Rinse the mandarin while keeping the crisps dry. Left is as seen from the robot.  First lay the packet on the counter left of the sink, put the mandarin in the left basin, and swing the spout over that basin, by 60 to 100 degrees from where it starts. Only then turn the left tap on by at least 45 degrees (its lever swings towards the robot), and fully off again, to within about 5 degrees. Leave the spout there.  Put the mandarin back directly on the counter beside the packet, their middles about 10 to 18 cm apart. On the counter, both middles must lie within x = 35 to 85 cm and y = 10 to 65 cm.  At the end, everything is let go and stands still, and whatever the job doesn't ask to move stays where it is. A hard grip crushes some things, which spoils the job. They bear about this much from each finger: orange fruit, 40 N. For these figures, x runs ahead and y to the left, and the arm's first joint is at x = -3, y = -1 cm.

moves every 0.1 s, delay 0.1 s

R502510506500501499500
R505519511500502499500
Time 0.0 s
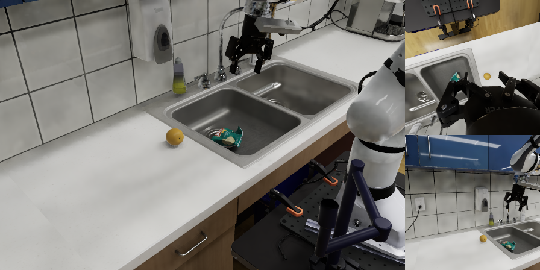C533 R529623520481598488415478452087e608520435

R510539523501504498500
R515555532502506497500
R518568539502506496500
R519574542501506495500
R515574548501506495500
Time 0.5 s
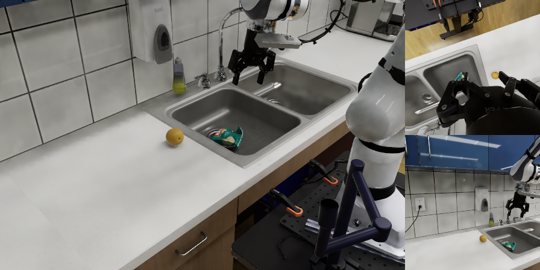C533 R534638528483598492412481457087e601520444

R511572552501506495500
R504566560501507496490
R499562567501507496490
R494559573501507496484
R492558576501506496493
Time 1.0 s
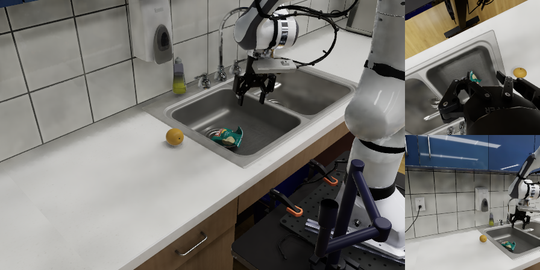C533 R539663546489599495407488466076e584526464

R491558578502506496486
R490559578502506496493
R490559578502507496486
R490559578502508496492
R490562573502508496488
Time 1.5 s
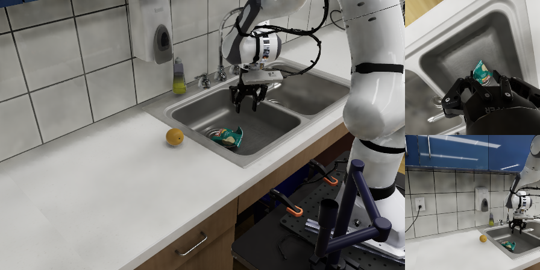C533 R539683570495600498404495473057e569542485

R490565567501509496494
R491559549501508497500
R491553533500507498500
R492534520500505499500
R493516513500503500500
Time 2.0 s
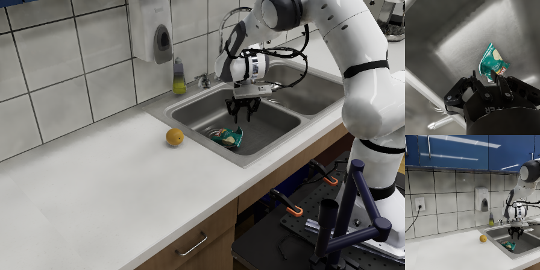C533 R538705587501600500402501480048e561563499

R494503511
R495497509
R496496506
R497497504
R498499502
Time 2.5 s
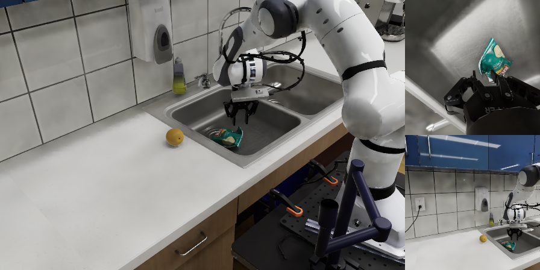C533 R536707590501600501402501481048e560568501

hold
hold
hold
hold
hold
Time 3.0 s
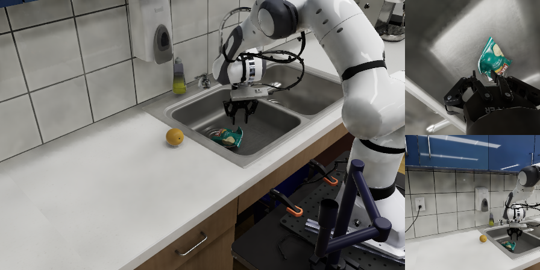C533 R536707590500600500401500483048e560568501

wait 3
R500509500
R499520501500501500500
R499530501
R498536503500502500500
R497528504
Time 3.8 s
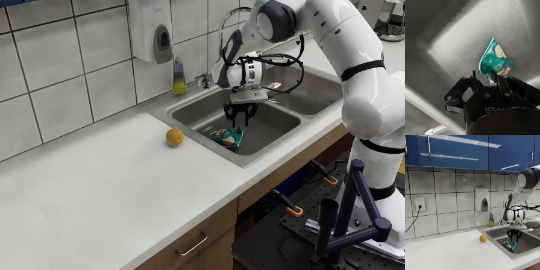C533 R537712589501600499401501484048e559571502

R496518506
R495508507502501502460
R496501507503501502460
R497500505502501502460
R498501504502500502464
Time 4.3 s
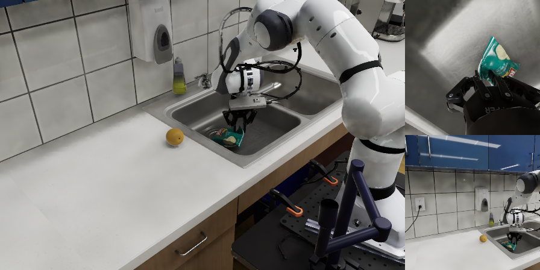C533 R536717590502600498401501485032e558576504

R498501502502500502473
R499501500501500501480
R500501499501500500480
R500501498500499500480
R501501497
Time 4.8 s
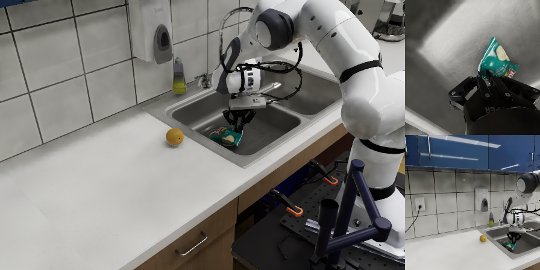C533 R536717591500600500401500486020e559577504

R501501497
R502501497
R502501497
R502501497
R502500497
R502500497
R502500497
R502500497
R502500497
R502500497
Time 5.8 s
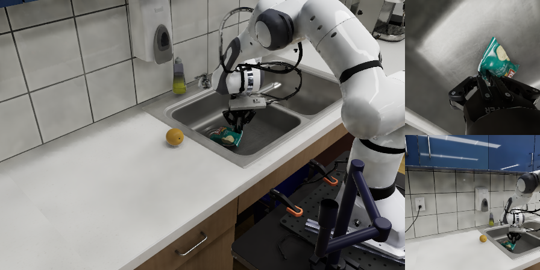C533 R535718591500600500401500485020e559577504

R502500497
R502500497
R501500497
R501500498
hold
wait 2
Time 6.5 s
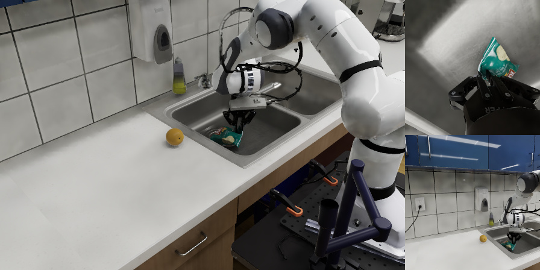C533 R536718591500600500401500485020e559576504

hold
R499488497500498500490
R497475495500496500490
R493450491500493499490
R488426489501490500490
R484405487501488500490
R484393484500487500490
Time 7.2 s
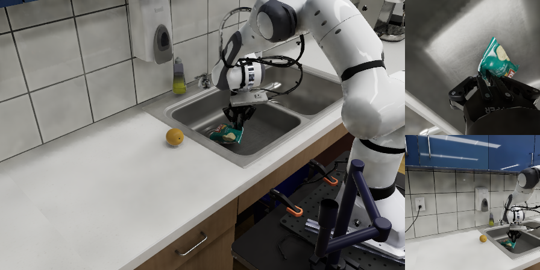C533 R534709588500600500403500477020e560568501

R487390481500487500490
R489392480501487500490
R488397477501486500490
R486402474501486500490
R476421461501485500490
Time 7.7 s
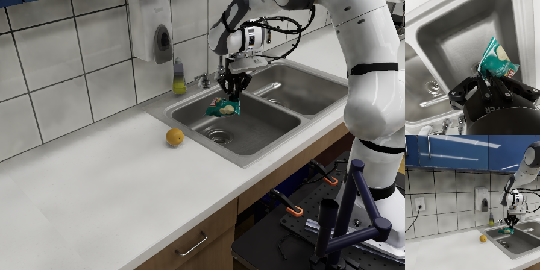C533 R528674581500600499409500459020e565546487

R466439449501485500490
R457462437501485500490
R451477431502486500490
R450485429502487500490
R449487432503488501490
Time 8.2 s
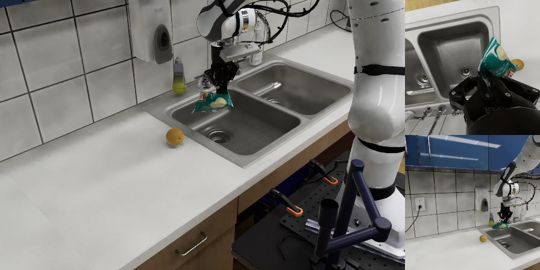C533 R514658559501600497420499441020e569534473

R448487435504489502490
R448486438504489503490
R447485439504490503490
R446485439504490503490
R448493444504490503490
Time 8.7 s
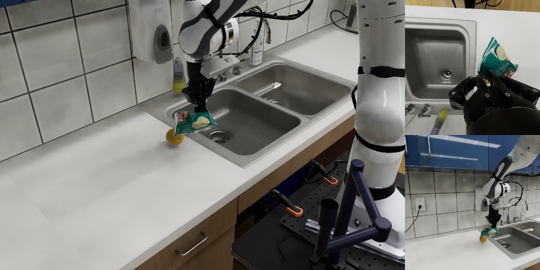C533 R495659529502600497433499426020e568530463

R450501449504491503490
R462525468504495503490
R472546485503499502490
R481555502503502502490
R485556512503503502490
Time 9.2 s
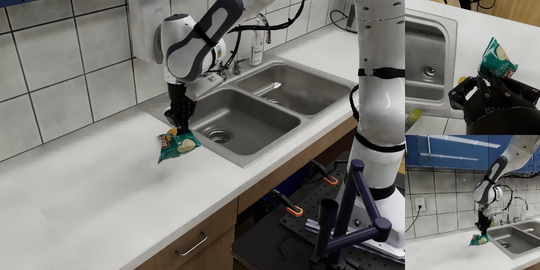C533 R484667509502600498443499418020e563531459

R484545515503504502490
R483533515503504503490
R481515515502504503490
R479502514502504503490
R478494515502504504540
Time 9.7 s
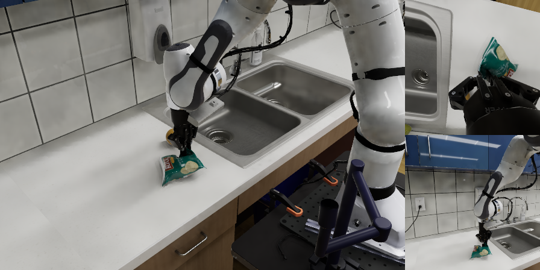C533 R485684508503600498443500418020e554538463

R478493514502504504540
R479494514502504503540
R480494514502504503533
R482496512502503503524
R488498509501502502515
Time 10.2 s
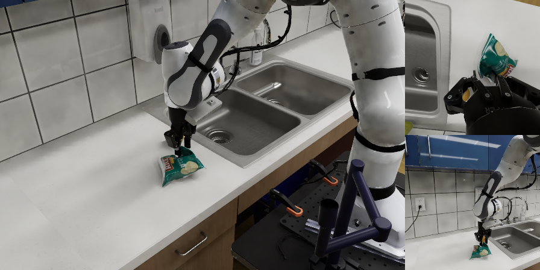C533 R482683510501600499442500418050e554538464

R493500506500502501506
R498501503
hold
hold
R501499498
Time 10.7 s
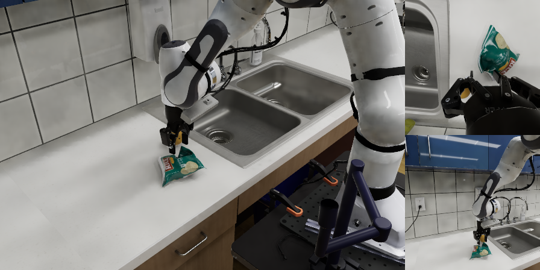C533 R480683512500600500440500420061e553540465

R501499498
R501499498
R501499499
R501499499
R501499499
R501499499
R501499499
R501499499
R501499499
R501499499
R501499499
R501499499
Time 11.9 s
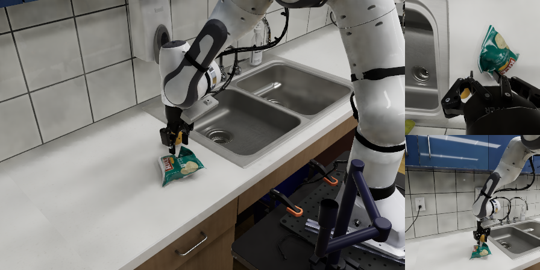C533 R480683512500600500440500420061e553540465

R501499499
R501499499
R501499499
R501499499
R501485499
R501472500
R499465513500500500513
R498462526500500499513
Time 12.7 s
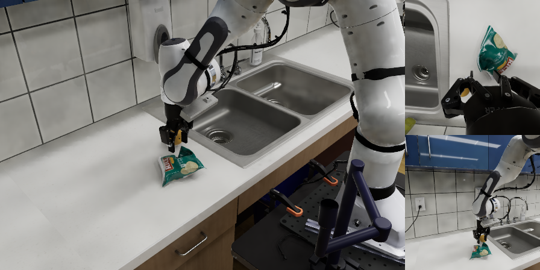C533 R479680512500600500440500420062e554539464

R493478550500500499524
R488496569500500499515
R487514569500500499513
R486527562499500499506
R487529540
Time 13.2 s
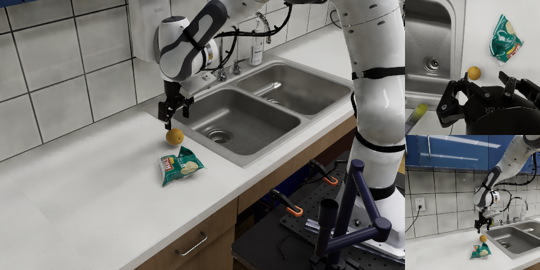C533 R478671529499600501441500420087e556539467

R487523522
R489515511
R491508506
R493505504
R494504504
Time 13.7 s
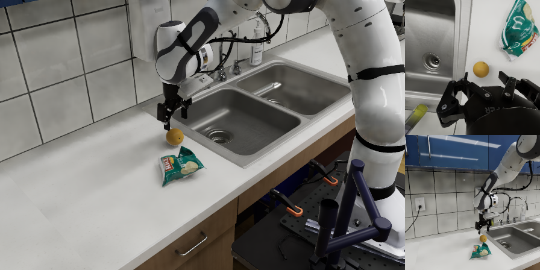C533 R476676536500600501441500419087e551545472

R495505503
R497505503
R499505503
R500503502
hold
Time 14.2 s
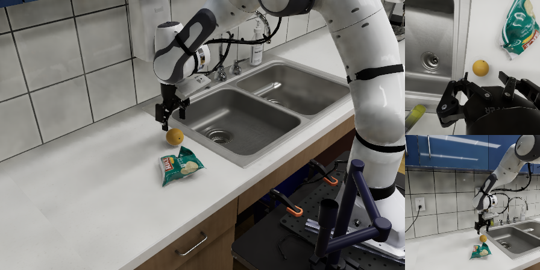C533 R475678537500600500441500419087e550547473

hold
R501498499
R501498499
R502498499
R502498499
R502498499
R502498499
R502498499
R502506499
R502513499
R502523499
R502532499
R501536500
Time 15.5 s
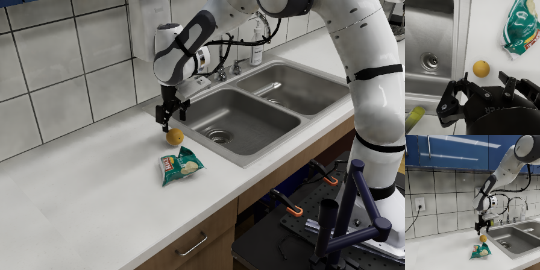C533 R475680537501600499441500420087e550548474

R499537502
R497527503
R496517503
R494509504
R494505504
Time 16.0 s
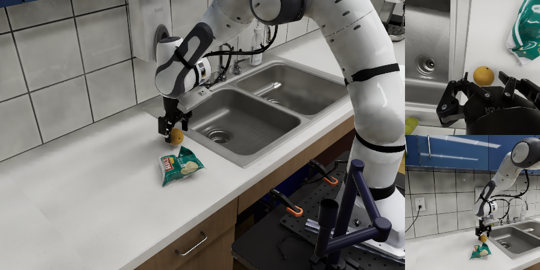C533 R477689536502600499441500419087e547552476

R494504504502500502460
R494504504502500502460
R496505503501500502460
R497505502501500501460
R498504501500500501460
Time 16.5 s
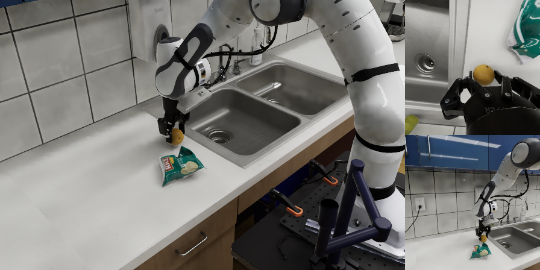C533 R475689537501600500441500419062e547552476

R499503501500500500460
R500503500500500500460
R500503500500500500460
R500503500500500500460
R500503500
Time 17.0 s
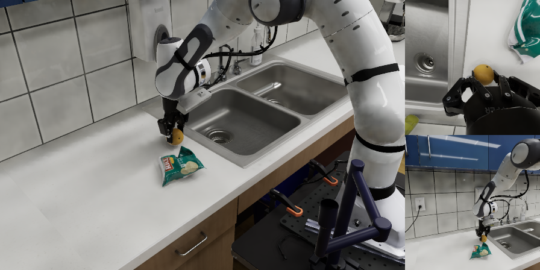C533 R475690537500600500441500419054e547552476

R500502500
R500502500
R500502500
R500502500
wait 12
R501489501
R502477501500502500490
R515465508500503500490
R529454515500505499490
R553457525499506499490
R573463530499506499490
R586473531498506499490
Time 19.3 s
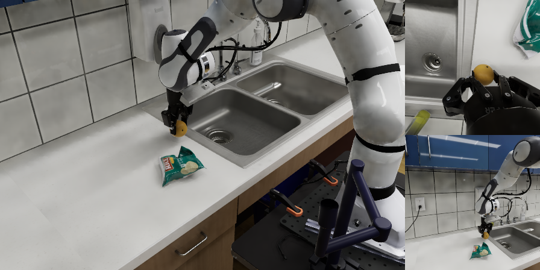C533 R481684545499600502437501422054e550550478

R591481531498506499490
R587489529499505499490
R582496528500505500490
R576507525500505500490
R572517524500505501490
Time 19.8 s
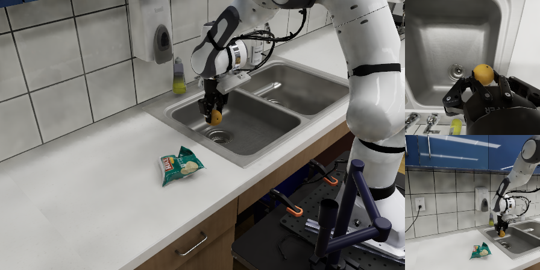C533 R512685562501600500431501428054e560546484

R566529524500505501490
R562540525500505500490
R557547526500505500490
R553550527500505500490
R538544525500504501490
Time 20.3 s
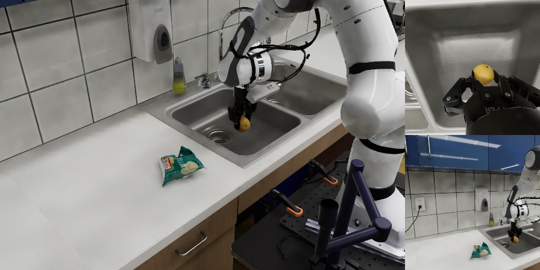C533 R539701571501600500426501433054e566553494

R525537522
R510528517
R501521512
R495517509
R494515507
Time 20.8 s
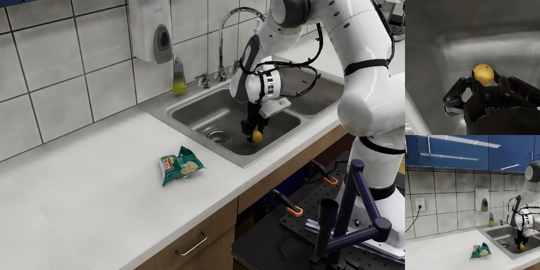C533 R550718577501600499423500436054e568565504

R494507506
R495499506
R496497505501500501534
R496497505501500501534
R497498504501500501534
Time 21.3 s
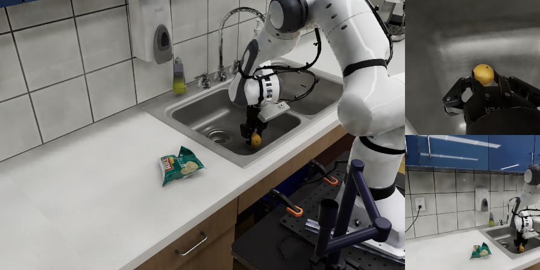C533 R549722577501600500423500436057e568568506

R498497502500500500526
R500496500500500500518
R500494499500500500509
R501495498
R501495498
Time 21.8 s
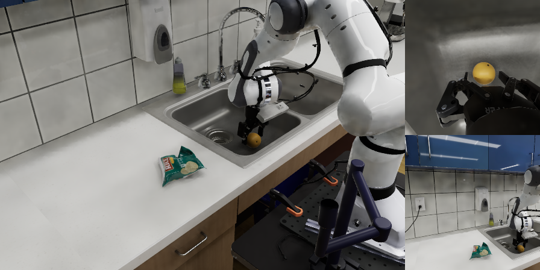C533 R548722579500600500423500436087e568569506

R501495498
R501495498
R501495498
R502496497
R502497496
R503499495
R503499495
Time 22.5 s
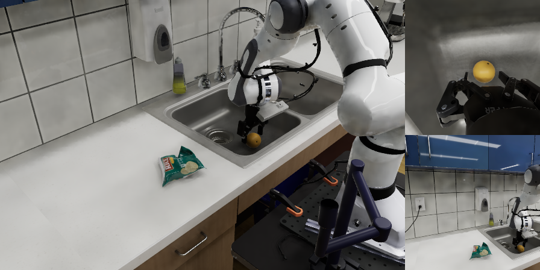C533 R548721579500600501423500436087e568569506

R502500496
R501499498
hold
hold
hold
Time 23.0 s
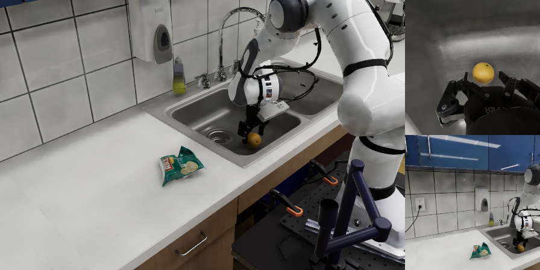C533 R549721578500600500423500436087e568567505

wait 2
R500489500
R500478500
R502455505501499500500
R503436508502499501500
R508425519507497504500
R511421527511495506500
R516424534513494508500
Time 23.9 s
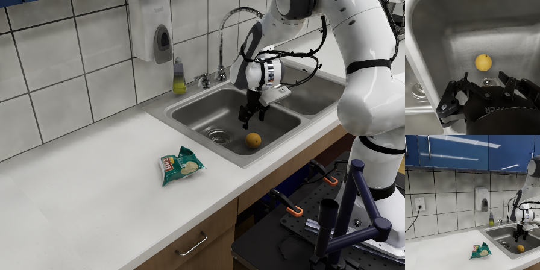C533 R549703584497600504424501434087e572557501

R518428540515494509500
R517434546517495510500
R516438550517495511500
R515443555517494511500
R515446559517494510500
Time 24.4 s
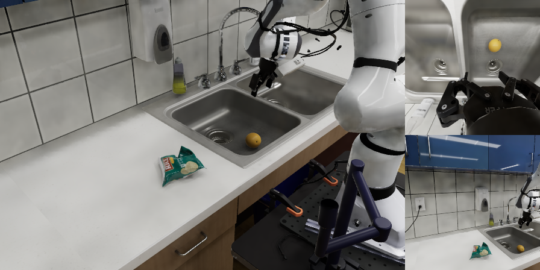C533 R556676600485597521429505429087e585545495

R515447565518494510500
R515447570518495510500
R514447572518495511500
R515447574518495511500
R515449575518495511500
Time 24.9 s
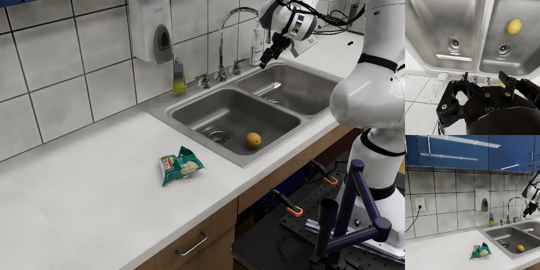C533 R564654620471588538435511425087e597543495

R515453576517495511500
R511465567514496510500
R509474558511497509500
R504488542507499507500
R501497530505500506500
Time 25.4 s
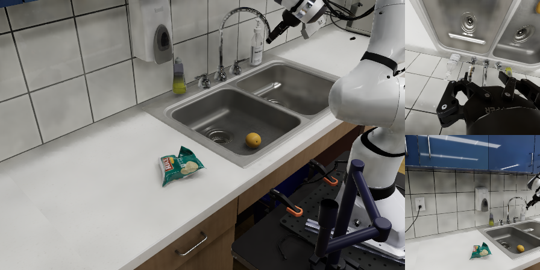C533 R570636639461577551438519424087e606546498

R498502521503500504500
R499504517502501504500
R500503516502501503500
R502502515501501503500
R503502513
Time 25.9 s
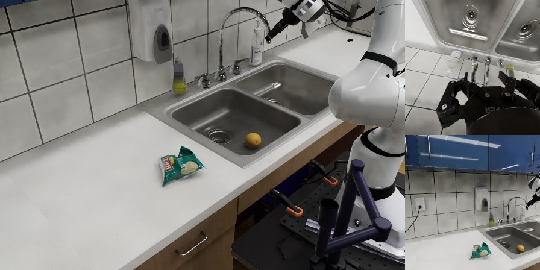C533 R569635642458574552439519423087e607549501

R502502510
R500501505
R499500502
R498499499
R499498498
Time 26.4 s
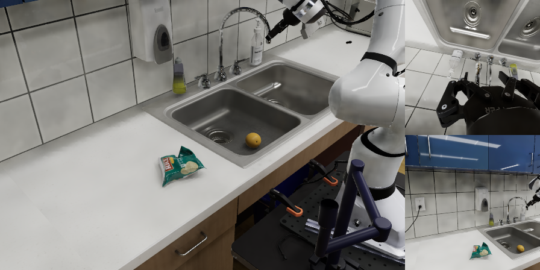C533 R570636646457573553437518424087e608552503

R500499497
R501499497
R501500497
R501500497
R501499497
R501499497
R501499497
R491499503500501500500
R482499509499502500500
R471498516
R465499523498504501500
R470501519499504501500
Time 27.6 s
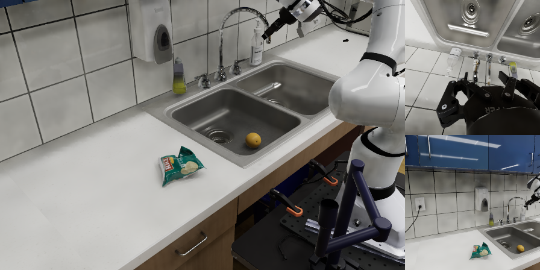C533 R565635647456573552437517424087e606552503

R480505513499505501500
R491507505499505500500
R497506501499506500500
R497505495499507500500
R495505490499508500500
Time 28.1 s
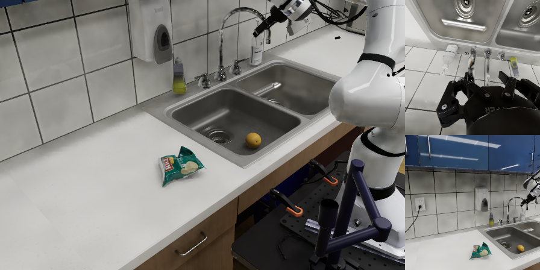C533 R558634648456573552435514425087e601553504

R491505480499509500500
R487504472498511501500
R479502461497514502500
R473500452496517503500
R468499448496519503500
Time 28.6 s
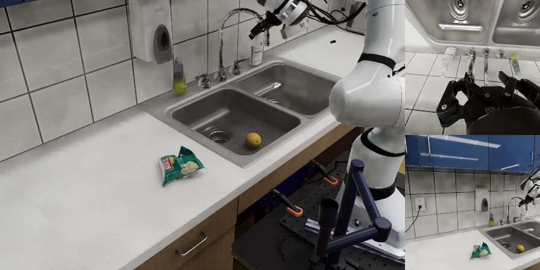C533 R553635643459572556427511432087e598550502

R465498447497520503500
R463497451497521503500
R462496455497521504500
R459495461498520504500
R457495467498520504500
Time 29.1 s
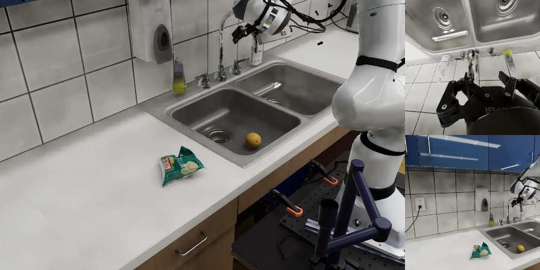C533 R537635627469574560414504450087e585542492

R460496475499518504500
R463496481500516504500
R469498487501513503500
R474500493501512501500
R484503498502508500500
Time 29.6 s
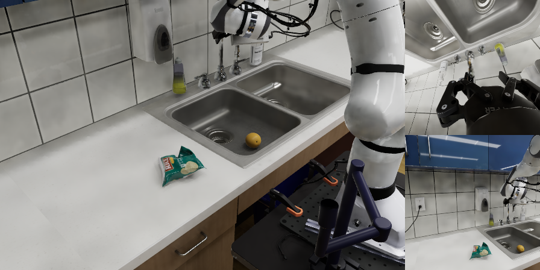C533 R522633619476574563405496468087e568540482

R490505501502504499500
R494505503
R498503505
R497502504
R495502504
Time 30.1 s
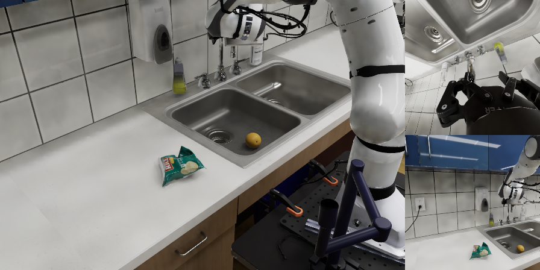C533 R520633618479574564404496473087e563541480

R495502503
R496501503
R497500503
R498499503
R499498502
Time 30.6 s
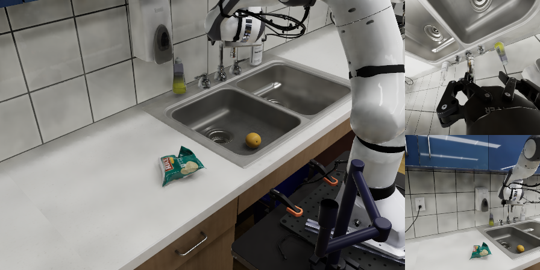C533 R519634618480573565404497473087e562542480

R499498501
hold
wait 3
R503498489
R507496478
R509496464
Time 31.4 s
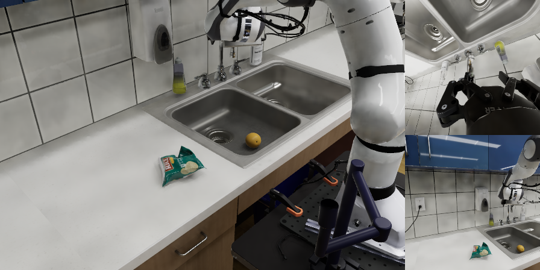C533 R519633619480573566404498473087e562542480

R510497452
R503503449497505505487
R496509451496509510487
R479524456495517517464
R467538461495523522473
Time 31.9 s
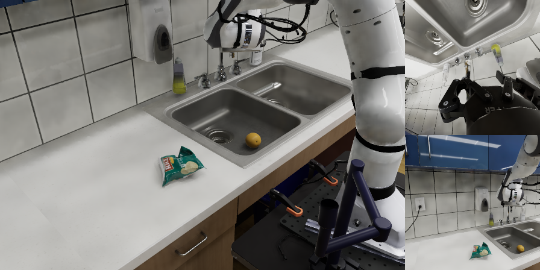C533 R517634608480572567403493479075e560540474

R463548480495527525466
R462555500496530526475
R468558529496531527484
R472558553497532527493
R474557567498532528500
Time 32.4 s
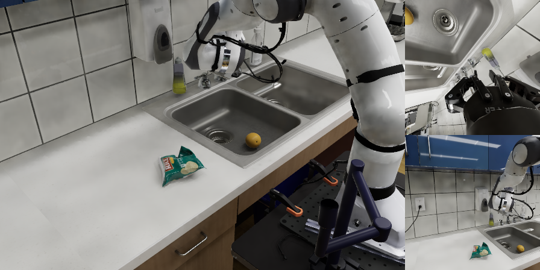C533 R503650603480570569408462513040e548550474

R475558574498532528500
R478555570497529526500
R480549565498525524500
R483541553499520520500
R488536545499516518500
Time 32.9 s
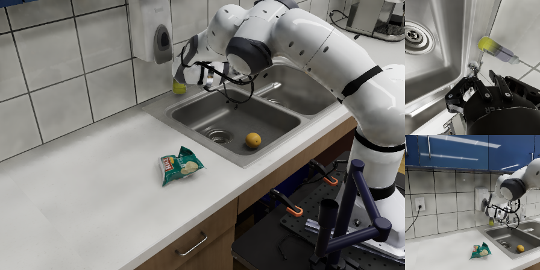C533 R498668625486567573436438545040e536580483

R492525531499510512500
R496516520499506508500
R499509512498503506500
R502505508497502505500
R505504506496502504500
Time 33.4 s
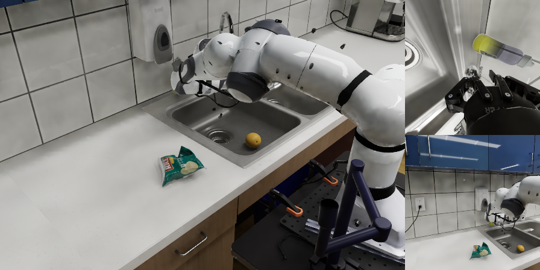C533 R494674633487564576447431549040e534597487

R507504506496502504500
R507504505497502502500
R505504502
R502503500
R500502498
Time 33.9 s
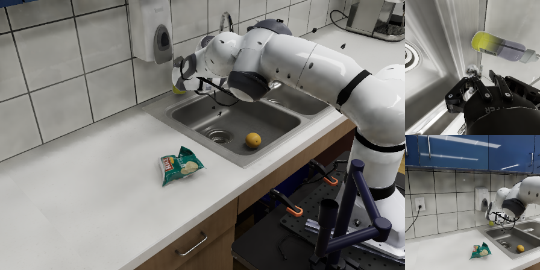C533 R495675635487566574451431553040e536597488

R499501498
hold
hold
hold
hold
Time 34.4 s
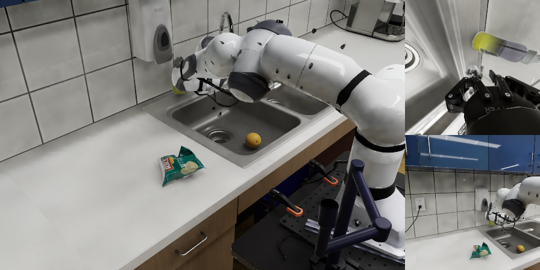C533 R495675635486566574451431553040e536598488

hold
hold
hold
R502501499
R502501499
R502501499
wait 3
R500504504
R498509510
R496513515
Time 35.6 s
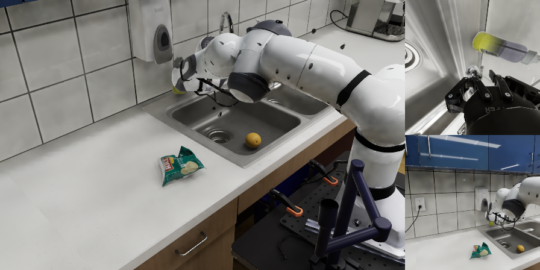C533 R495676635487566574450431553040e536599488

R493516520
R491518523
R490519525
R491515521
R492510515
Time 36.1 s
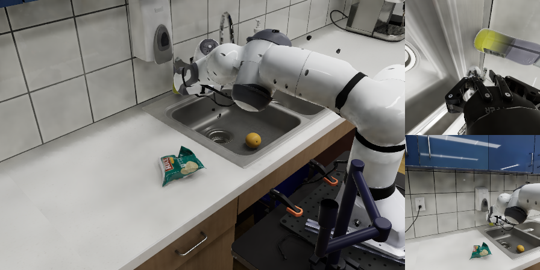C533 R495680639488567573450432554040e538606491

R494506509502497498491
R497503504502496495491
R500502502503494491485
R502501500503493489492
R504501499504493487493
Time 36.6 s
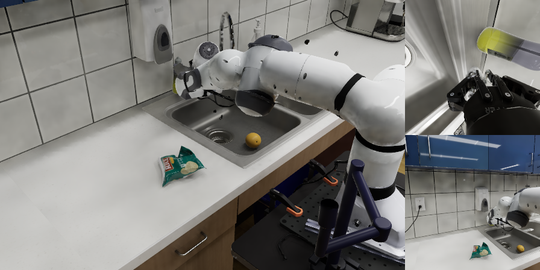C533 R495682641489566574445434551026e540610493

R507504498503492485500
R509504497503491482500e498493498
R510504496503491481500e497492498
R512504495503489479500
R513504494502488478500
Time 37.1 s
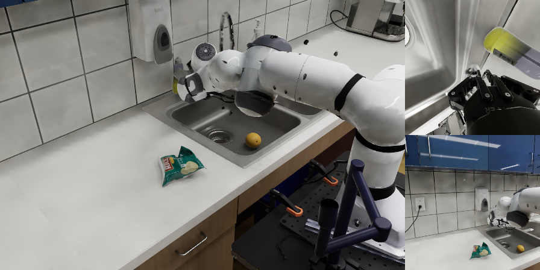C533 R496682641493565576427444540023e539609492

R512502494501487477500
R512501494501487477500
R511499495501486475500
R511498495501485474500
R511498496500484473500
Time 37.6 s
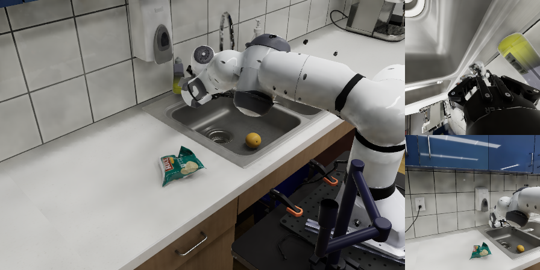C533 R499683640498564577409467525023e538609491

R511498496499484473500
R511498496499483473500
R511498497499483473500e500481502
R511497497498483473500e501480502
R510497497498483474500
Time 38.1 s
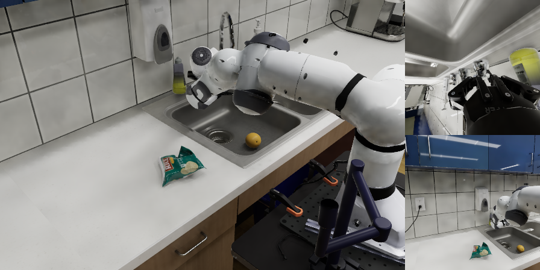C533 R502682640504562578400501505023e538607490

R507498497497485479500
R505499497497487484500
R502499497497492490500
R501500497498495495500
R500500497498497498500
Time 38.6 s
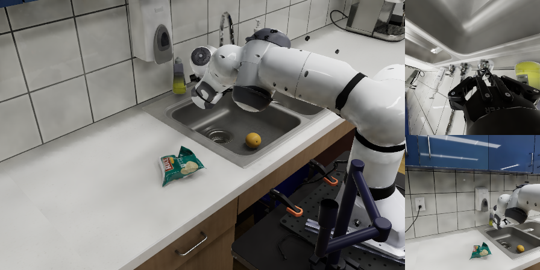C533 R505682640507562578403524490023e537605490

R499500497498497499500
R499500497498498499500
R499500497
R499499498
R499498499
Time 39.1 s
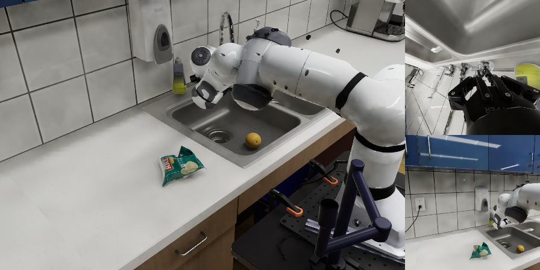C533 R505682639507563578404526488023e538604491

R499498500
hold
hold
hold
hold
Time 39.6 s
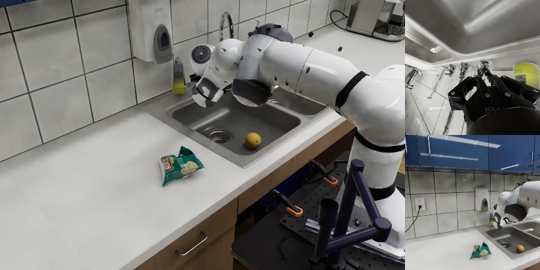C533 R504681639506563577404525487023e538602491

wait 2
R498501500501502503500
R495500500501504506500
R493500498501507511500
R490500497501510515500
R487500496501512517500
R485500496500512518500
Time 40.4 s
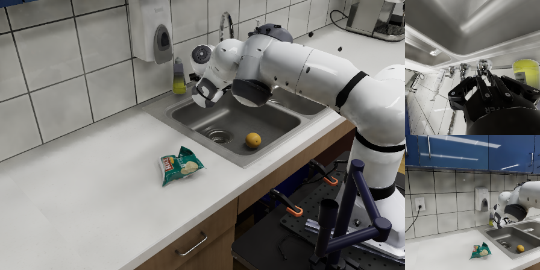C533 R504681639505563577402517493023e538602491

R486500497500512516500
R489500498500511515500
R490501500500512517500
R489501500500514520500
R487501501500516523500
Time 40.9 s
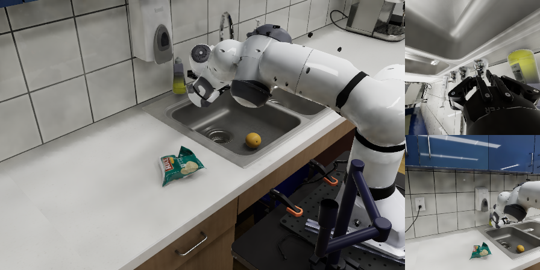C533 R502680638503564577400499506023e537602490

R485502501500516525500
R484503502500517526500
R484504502499517526500
R484504503499516526500e505509506
R484505503499515525500e506509507
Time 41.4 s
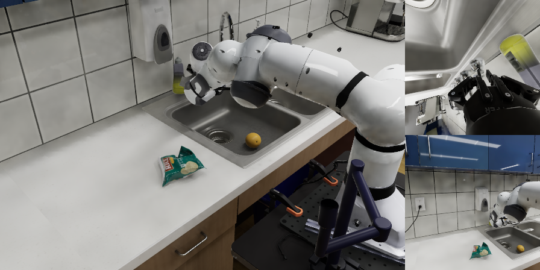C533 R500679638500564577408471525023e537602490

R485504505498515526500
R486502507498514526500
R486501507498513526500
R487500507497512525500
R487500507497512523500
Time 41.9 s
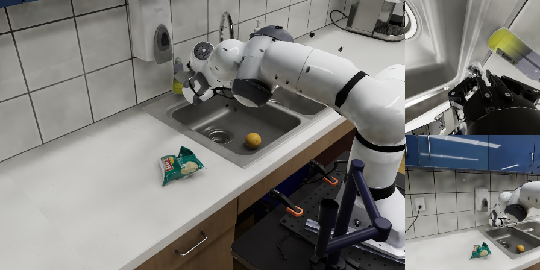C533 R497681639495565576425448540023e539603492

R487499507497511523500
R487499507497510521500
R487499508497509519500
R488499508497509517500
R489499508497508516500
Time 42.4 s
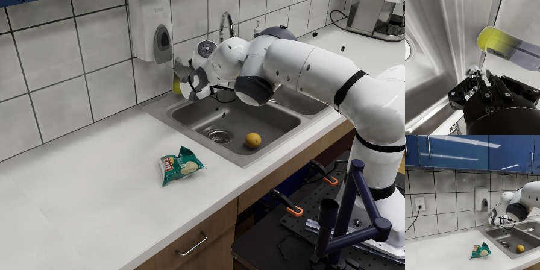C533 R495681641490566575443435550023e541604495

R490499506498506512500
R491501505498504509500
R491501504499503506500
R492501503499502505500
R492501503499502505500
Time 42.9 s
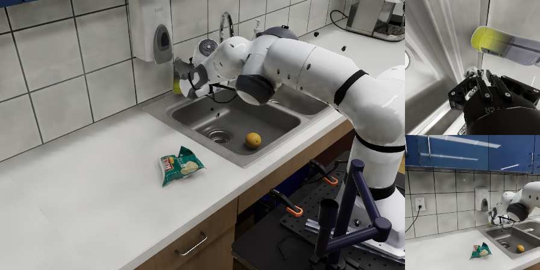C533 R494680641488566574451431553023e542604496

R492501503499501505500
R492501503500501503500
R493501502
R494501501
R496501500
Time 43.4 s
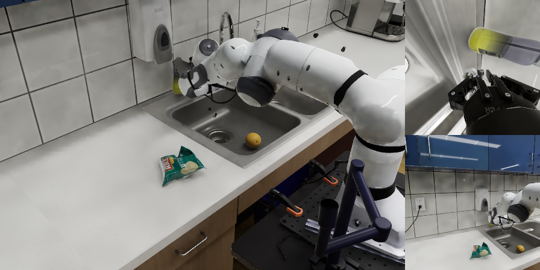C533 R493680642487566574455430555023e543606496

R497500500
R498499500
hold
R500498500
R500498500
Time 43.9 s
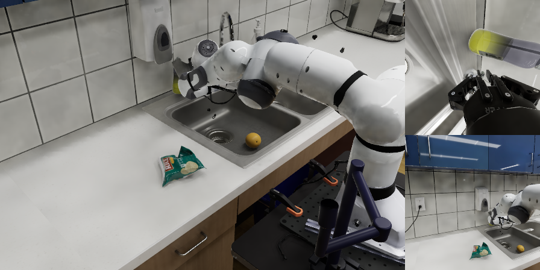C533 R493681642487566574454430554023e543607496

R500498500
R500498500
R500498500
R500498500
R500498500
R501497498500499499500
R502497495
R503496493500498498500
R504496491501497497500
R505494487501497497500
R506492484500497497500
R507489478499498498500
R508486473497498498500
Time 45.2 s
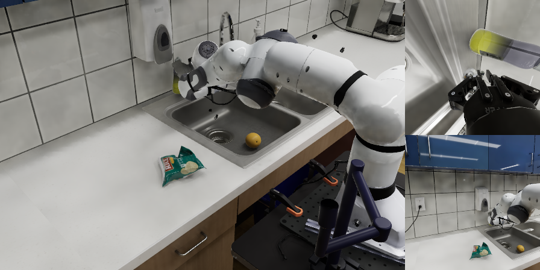C533 R493680642486564575451429552023e542605495

R509482459493493495511
R510479446490489492511
R521488428485483489517
R531501412480479486508
R541513400477475484516
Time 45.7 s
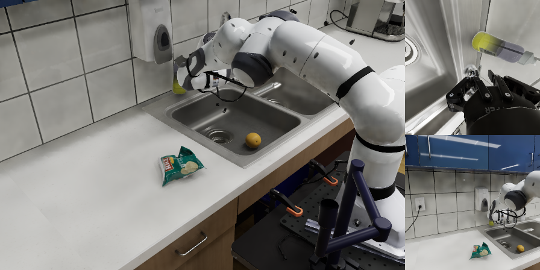C533 R496674634484569570443435550038e542589493

R546518393477472483508
R551523392476470482517
R554526393476469482509
R558531401476468482518
R561534410476468483510
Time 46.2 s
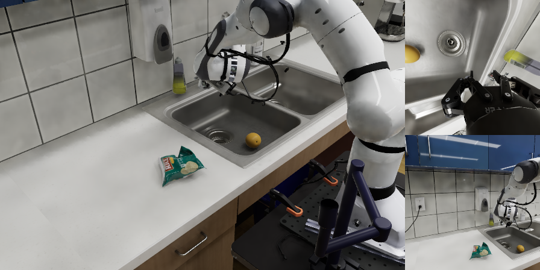C533 R514682609483587546419461544061e554563494

R564538420477468483519
R565540428478469484511
R560544436479469485516
R555548441479470486508
R540544452482474489506
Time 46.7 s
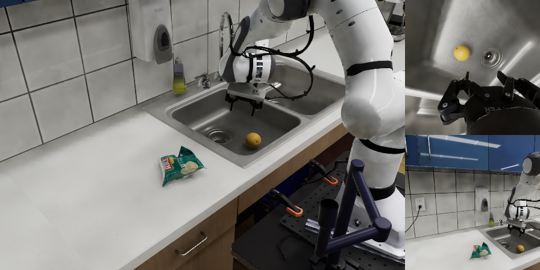C533 R540698589492598516403489522084e564557497

R528541462485478491500
R512529472490484494500
R501518481494488496500
R495510486496491498500
R494505488497492499500
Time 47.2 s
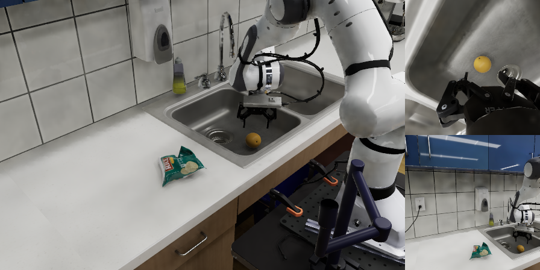C533 R551709581499600502400499506087e566560500

R494504487497493499500
R494504487497494499500
R495503488498495499500
R497502491499497500500
R500501494
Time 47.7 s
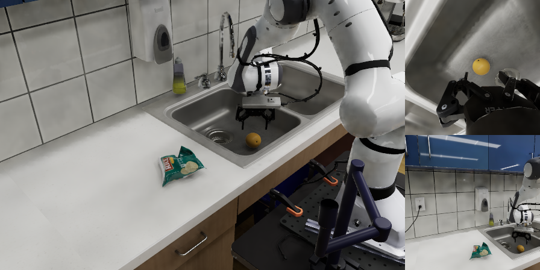C533 R549709579500600500400500501087e566560500

R502501495
R502500497
R502499498
R501498500
R500498500
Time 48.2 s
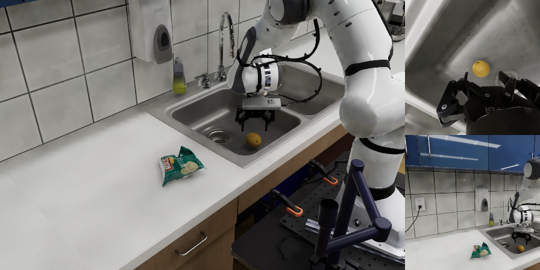C533 R549710578501600499400501500087e566560500

R500498501
R500498501
R500498501
R500498500
R499498499
R499498499
R500498499
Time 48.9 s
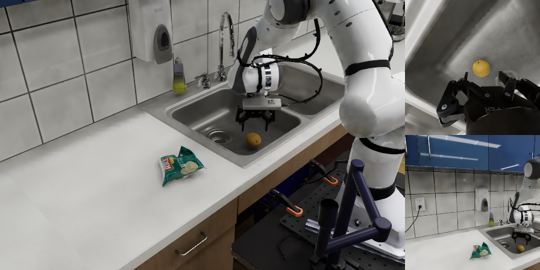C533 R549710578500600500400500500087e566560501

hold
hold
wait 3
R500508501
R500516501
R500525501
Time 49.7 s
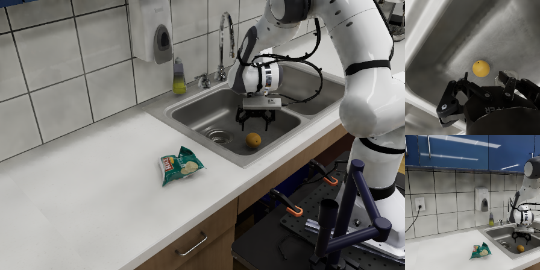C533 R549710577500600500400500500087e567560501

R500534502
R499538504
R498539506
R497530509
R496521511
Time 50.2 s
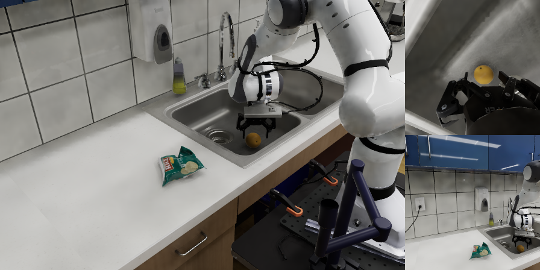C533 R550718575501600500400501500087e566564503

R495514511
R495510511
R495508509500500501460
R497506505500500501460
R498504502499501500460
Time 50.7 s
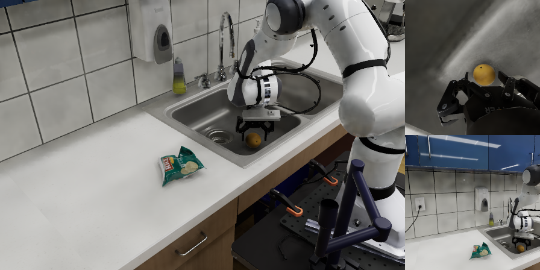C533 R550722578500600501400500499080e565568505

R499501499499501500460
R499499498499501500460
R500499497499500500460
R500499497499500500460
R500499497499500500460
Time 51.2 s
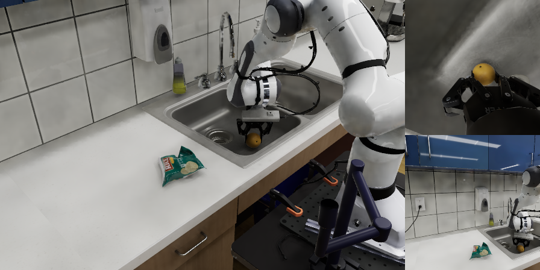C533 R549723579500600501400500500055e565570505

R500499497499500500460
R501499497
R501499497
R501499498
R501499498
R501499498
R501499498
R501499498
R501499498
R501499498
R501499498
R501499498
R501499499
R501499499
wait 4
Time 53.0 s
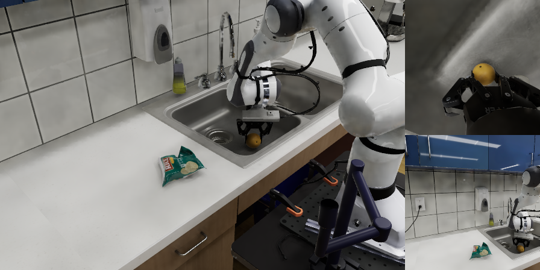C533 R549723578500600500400500500055e565569505

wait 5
R499488501501499500490
R499476500501497500490
R490455495501495500490
R480437490500493499490
R468426482500491499490
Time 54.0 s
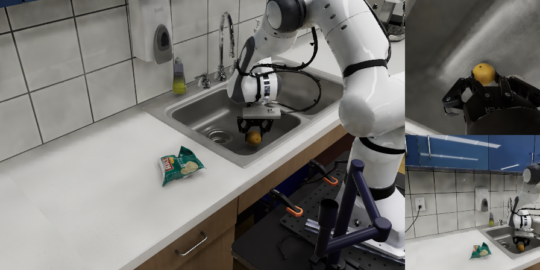C533 R548717577499600499400499498055e566565503

R460421475501490499490
R457423470501490498490
R458426468501490498490
R455435467502491498490
R453442467502491498490
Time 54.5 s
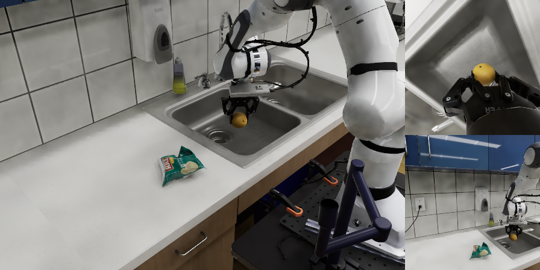C533 R531691568498600498401498484055e564548488

R447456465503492497490
R442468463503492497490
R437481463503492497490
R434491463503492497490
R432496465503492498490
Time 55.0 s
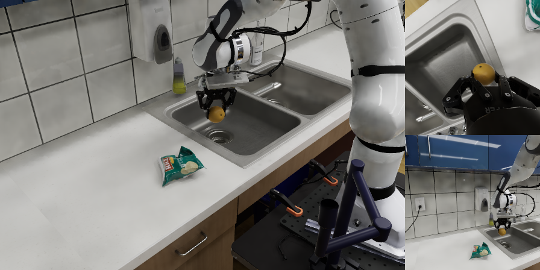C533 R508677551498600497404498471055e561539476

R429497468503492498490
R426497472503493498490
R424499474504493498490
R423502477504493498490
R424504478504493498490
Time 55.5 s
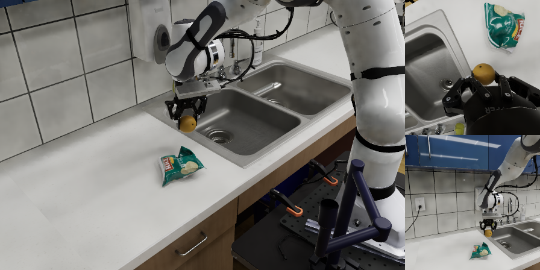C533 R483675532499600497408498460055e554541469

R437514487504495499490
R450524495504497499490
R469533506504499498490
R480538513504500498490
R484536517504501499490
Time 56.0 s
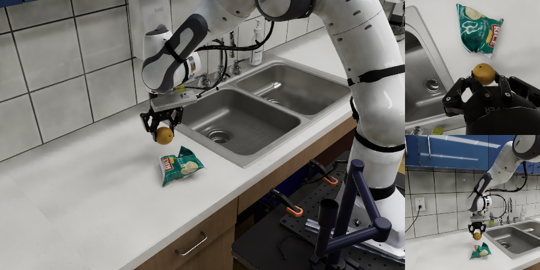C533 R467680521500600496412498453055e546547467

R484532518504501500490
R484522517504501501490
R484513516504501502490
R484506516504501502532
R484503515504501502532
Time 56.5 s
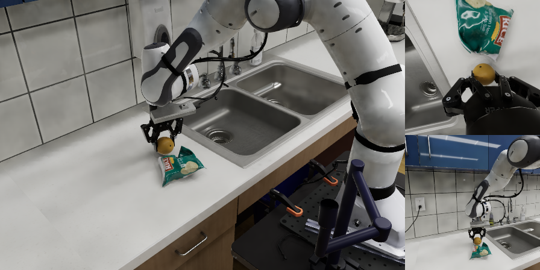C533 R467689522502600496412500453055e542552469

R484502514504501502532
R485503514504501502525
R488505511503501501516
R493506508502501501508
R496505504
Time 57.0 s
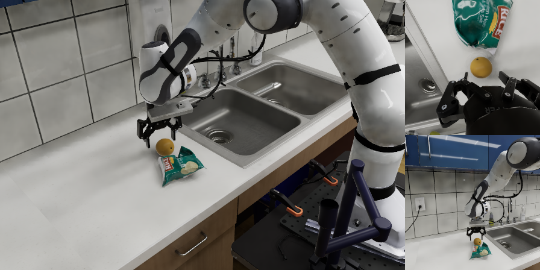C533 R464689525500600499411500453087e541554470

R498503502
hold
R500498499
R501497498
R502498498
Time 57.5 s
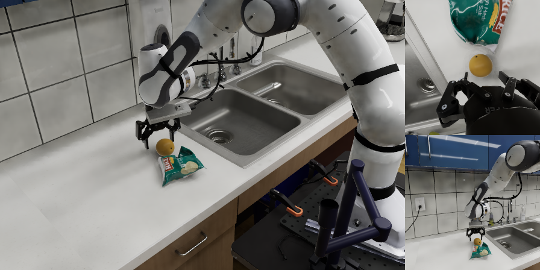C533 R463690526500600500411500454087e541555471

R502498498
R502498499
R502498499
R502498499
R502498499
R502498499
R502498499
R502498499
R502498498
R503499498
R503499498
R503500498
R502500499
hold
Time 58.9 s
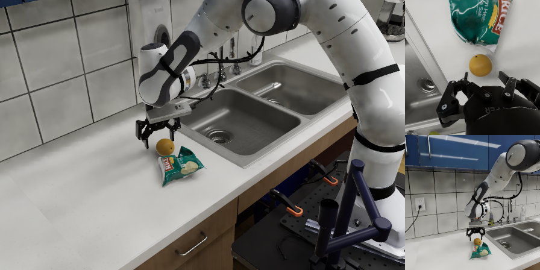C533 R463690526500600500411500454087e541555470

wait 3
R500491500
R500482500
R501462500
R502446499
R503435499
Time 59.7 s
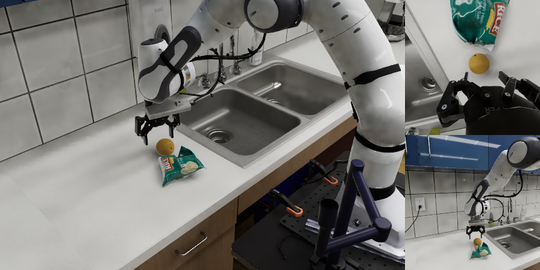C533 R462684526499600500411499454087e543552470

R504430498
R505441498
R505455497
R505476497
R504492498
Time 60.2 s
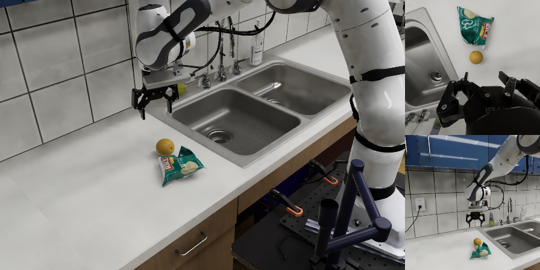C533 R462661526498600499411498454087e550542466

R503501499
R502504500
R501503501
R499502501
R498502501
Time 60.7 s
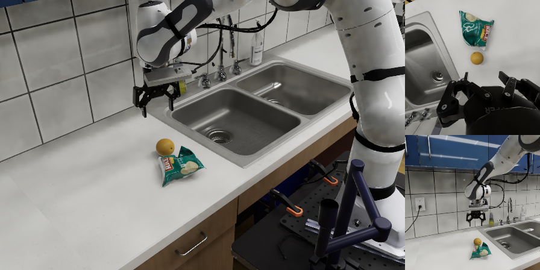C533 R464660526499600499411499454087e552541465

R498502501
R498502502
R498502502
R498501502
R497501502
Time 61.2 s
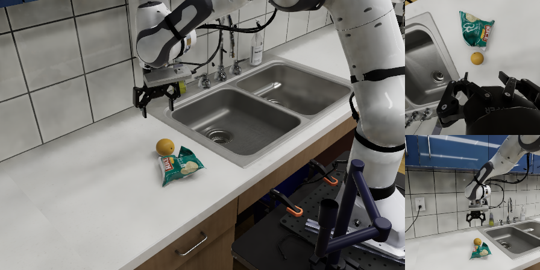C533 R464660525500600500411500454087e551541464

R497500502
R497500502
R497499502
R498500501
hold
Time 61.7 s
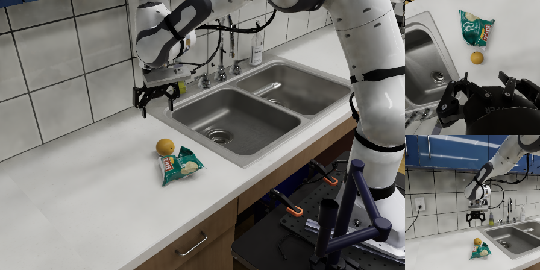C533 R463660526500600500411500454087e551541464

hold
hold
hold
hold
hold
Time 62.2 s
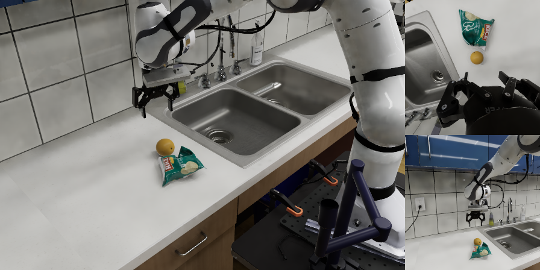C533 R463660526500600500411500454087e551541464

hold
hold
hold
hold
hold
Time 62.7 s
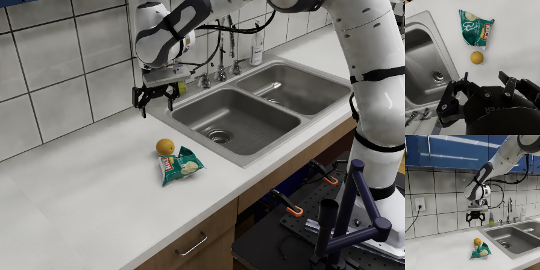C533 R463660526500600500411500454087e551541464

hold
hold
hold
hold
hold
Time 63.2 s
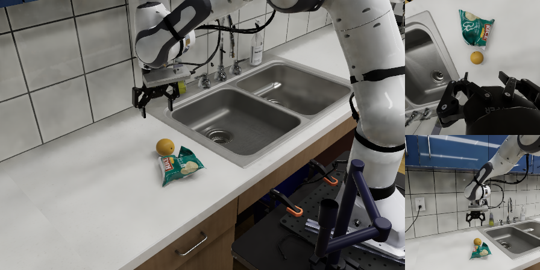C533 R463660526500600500411500454087e551541464

done
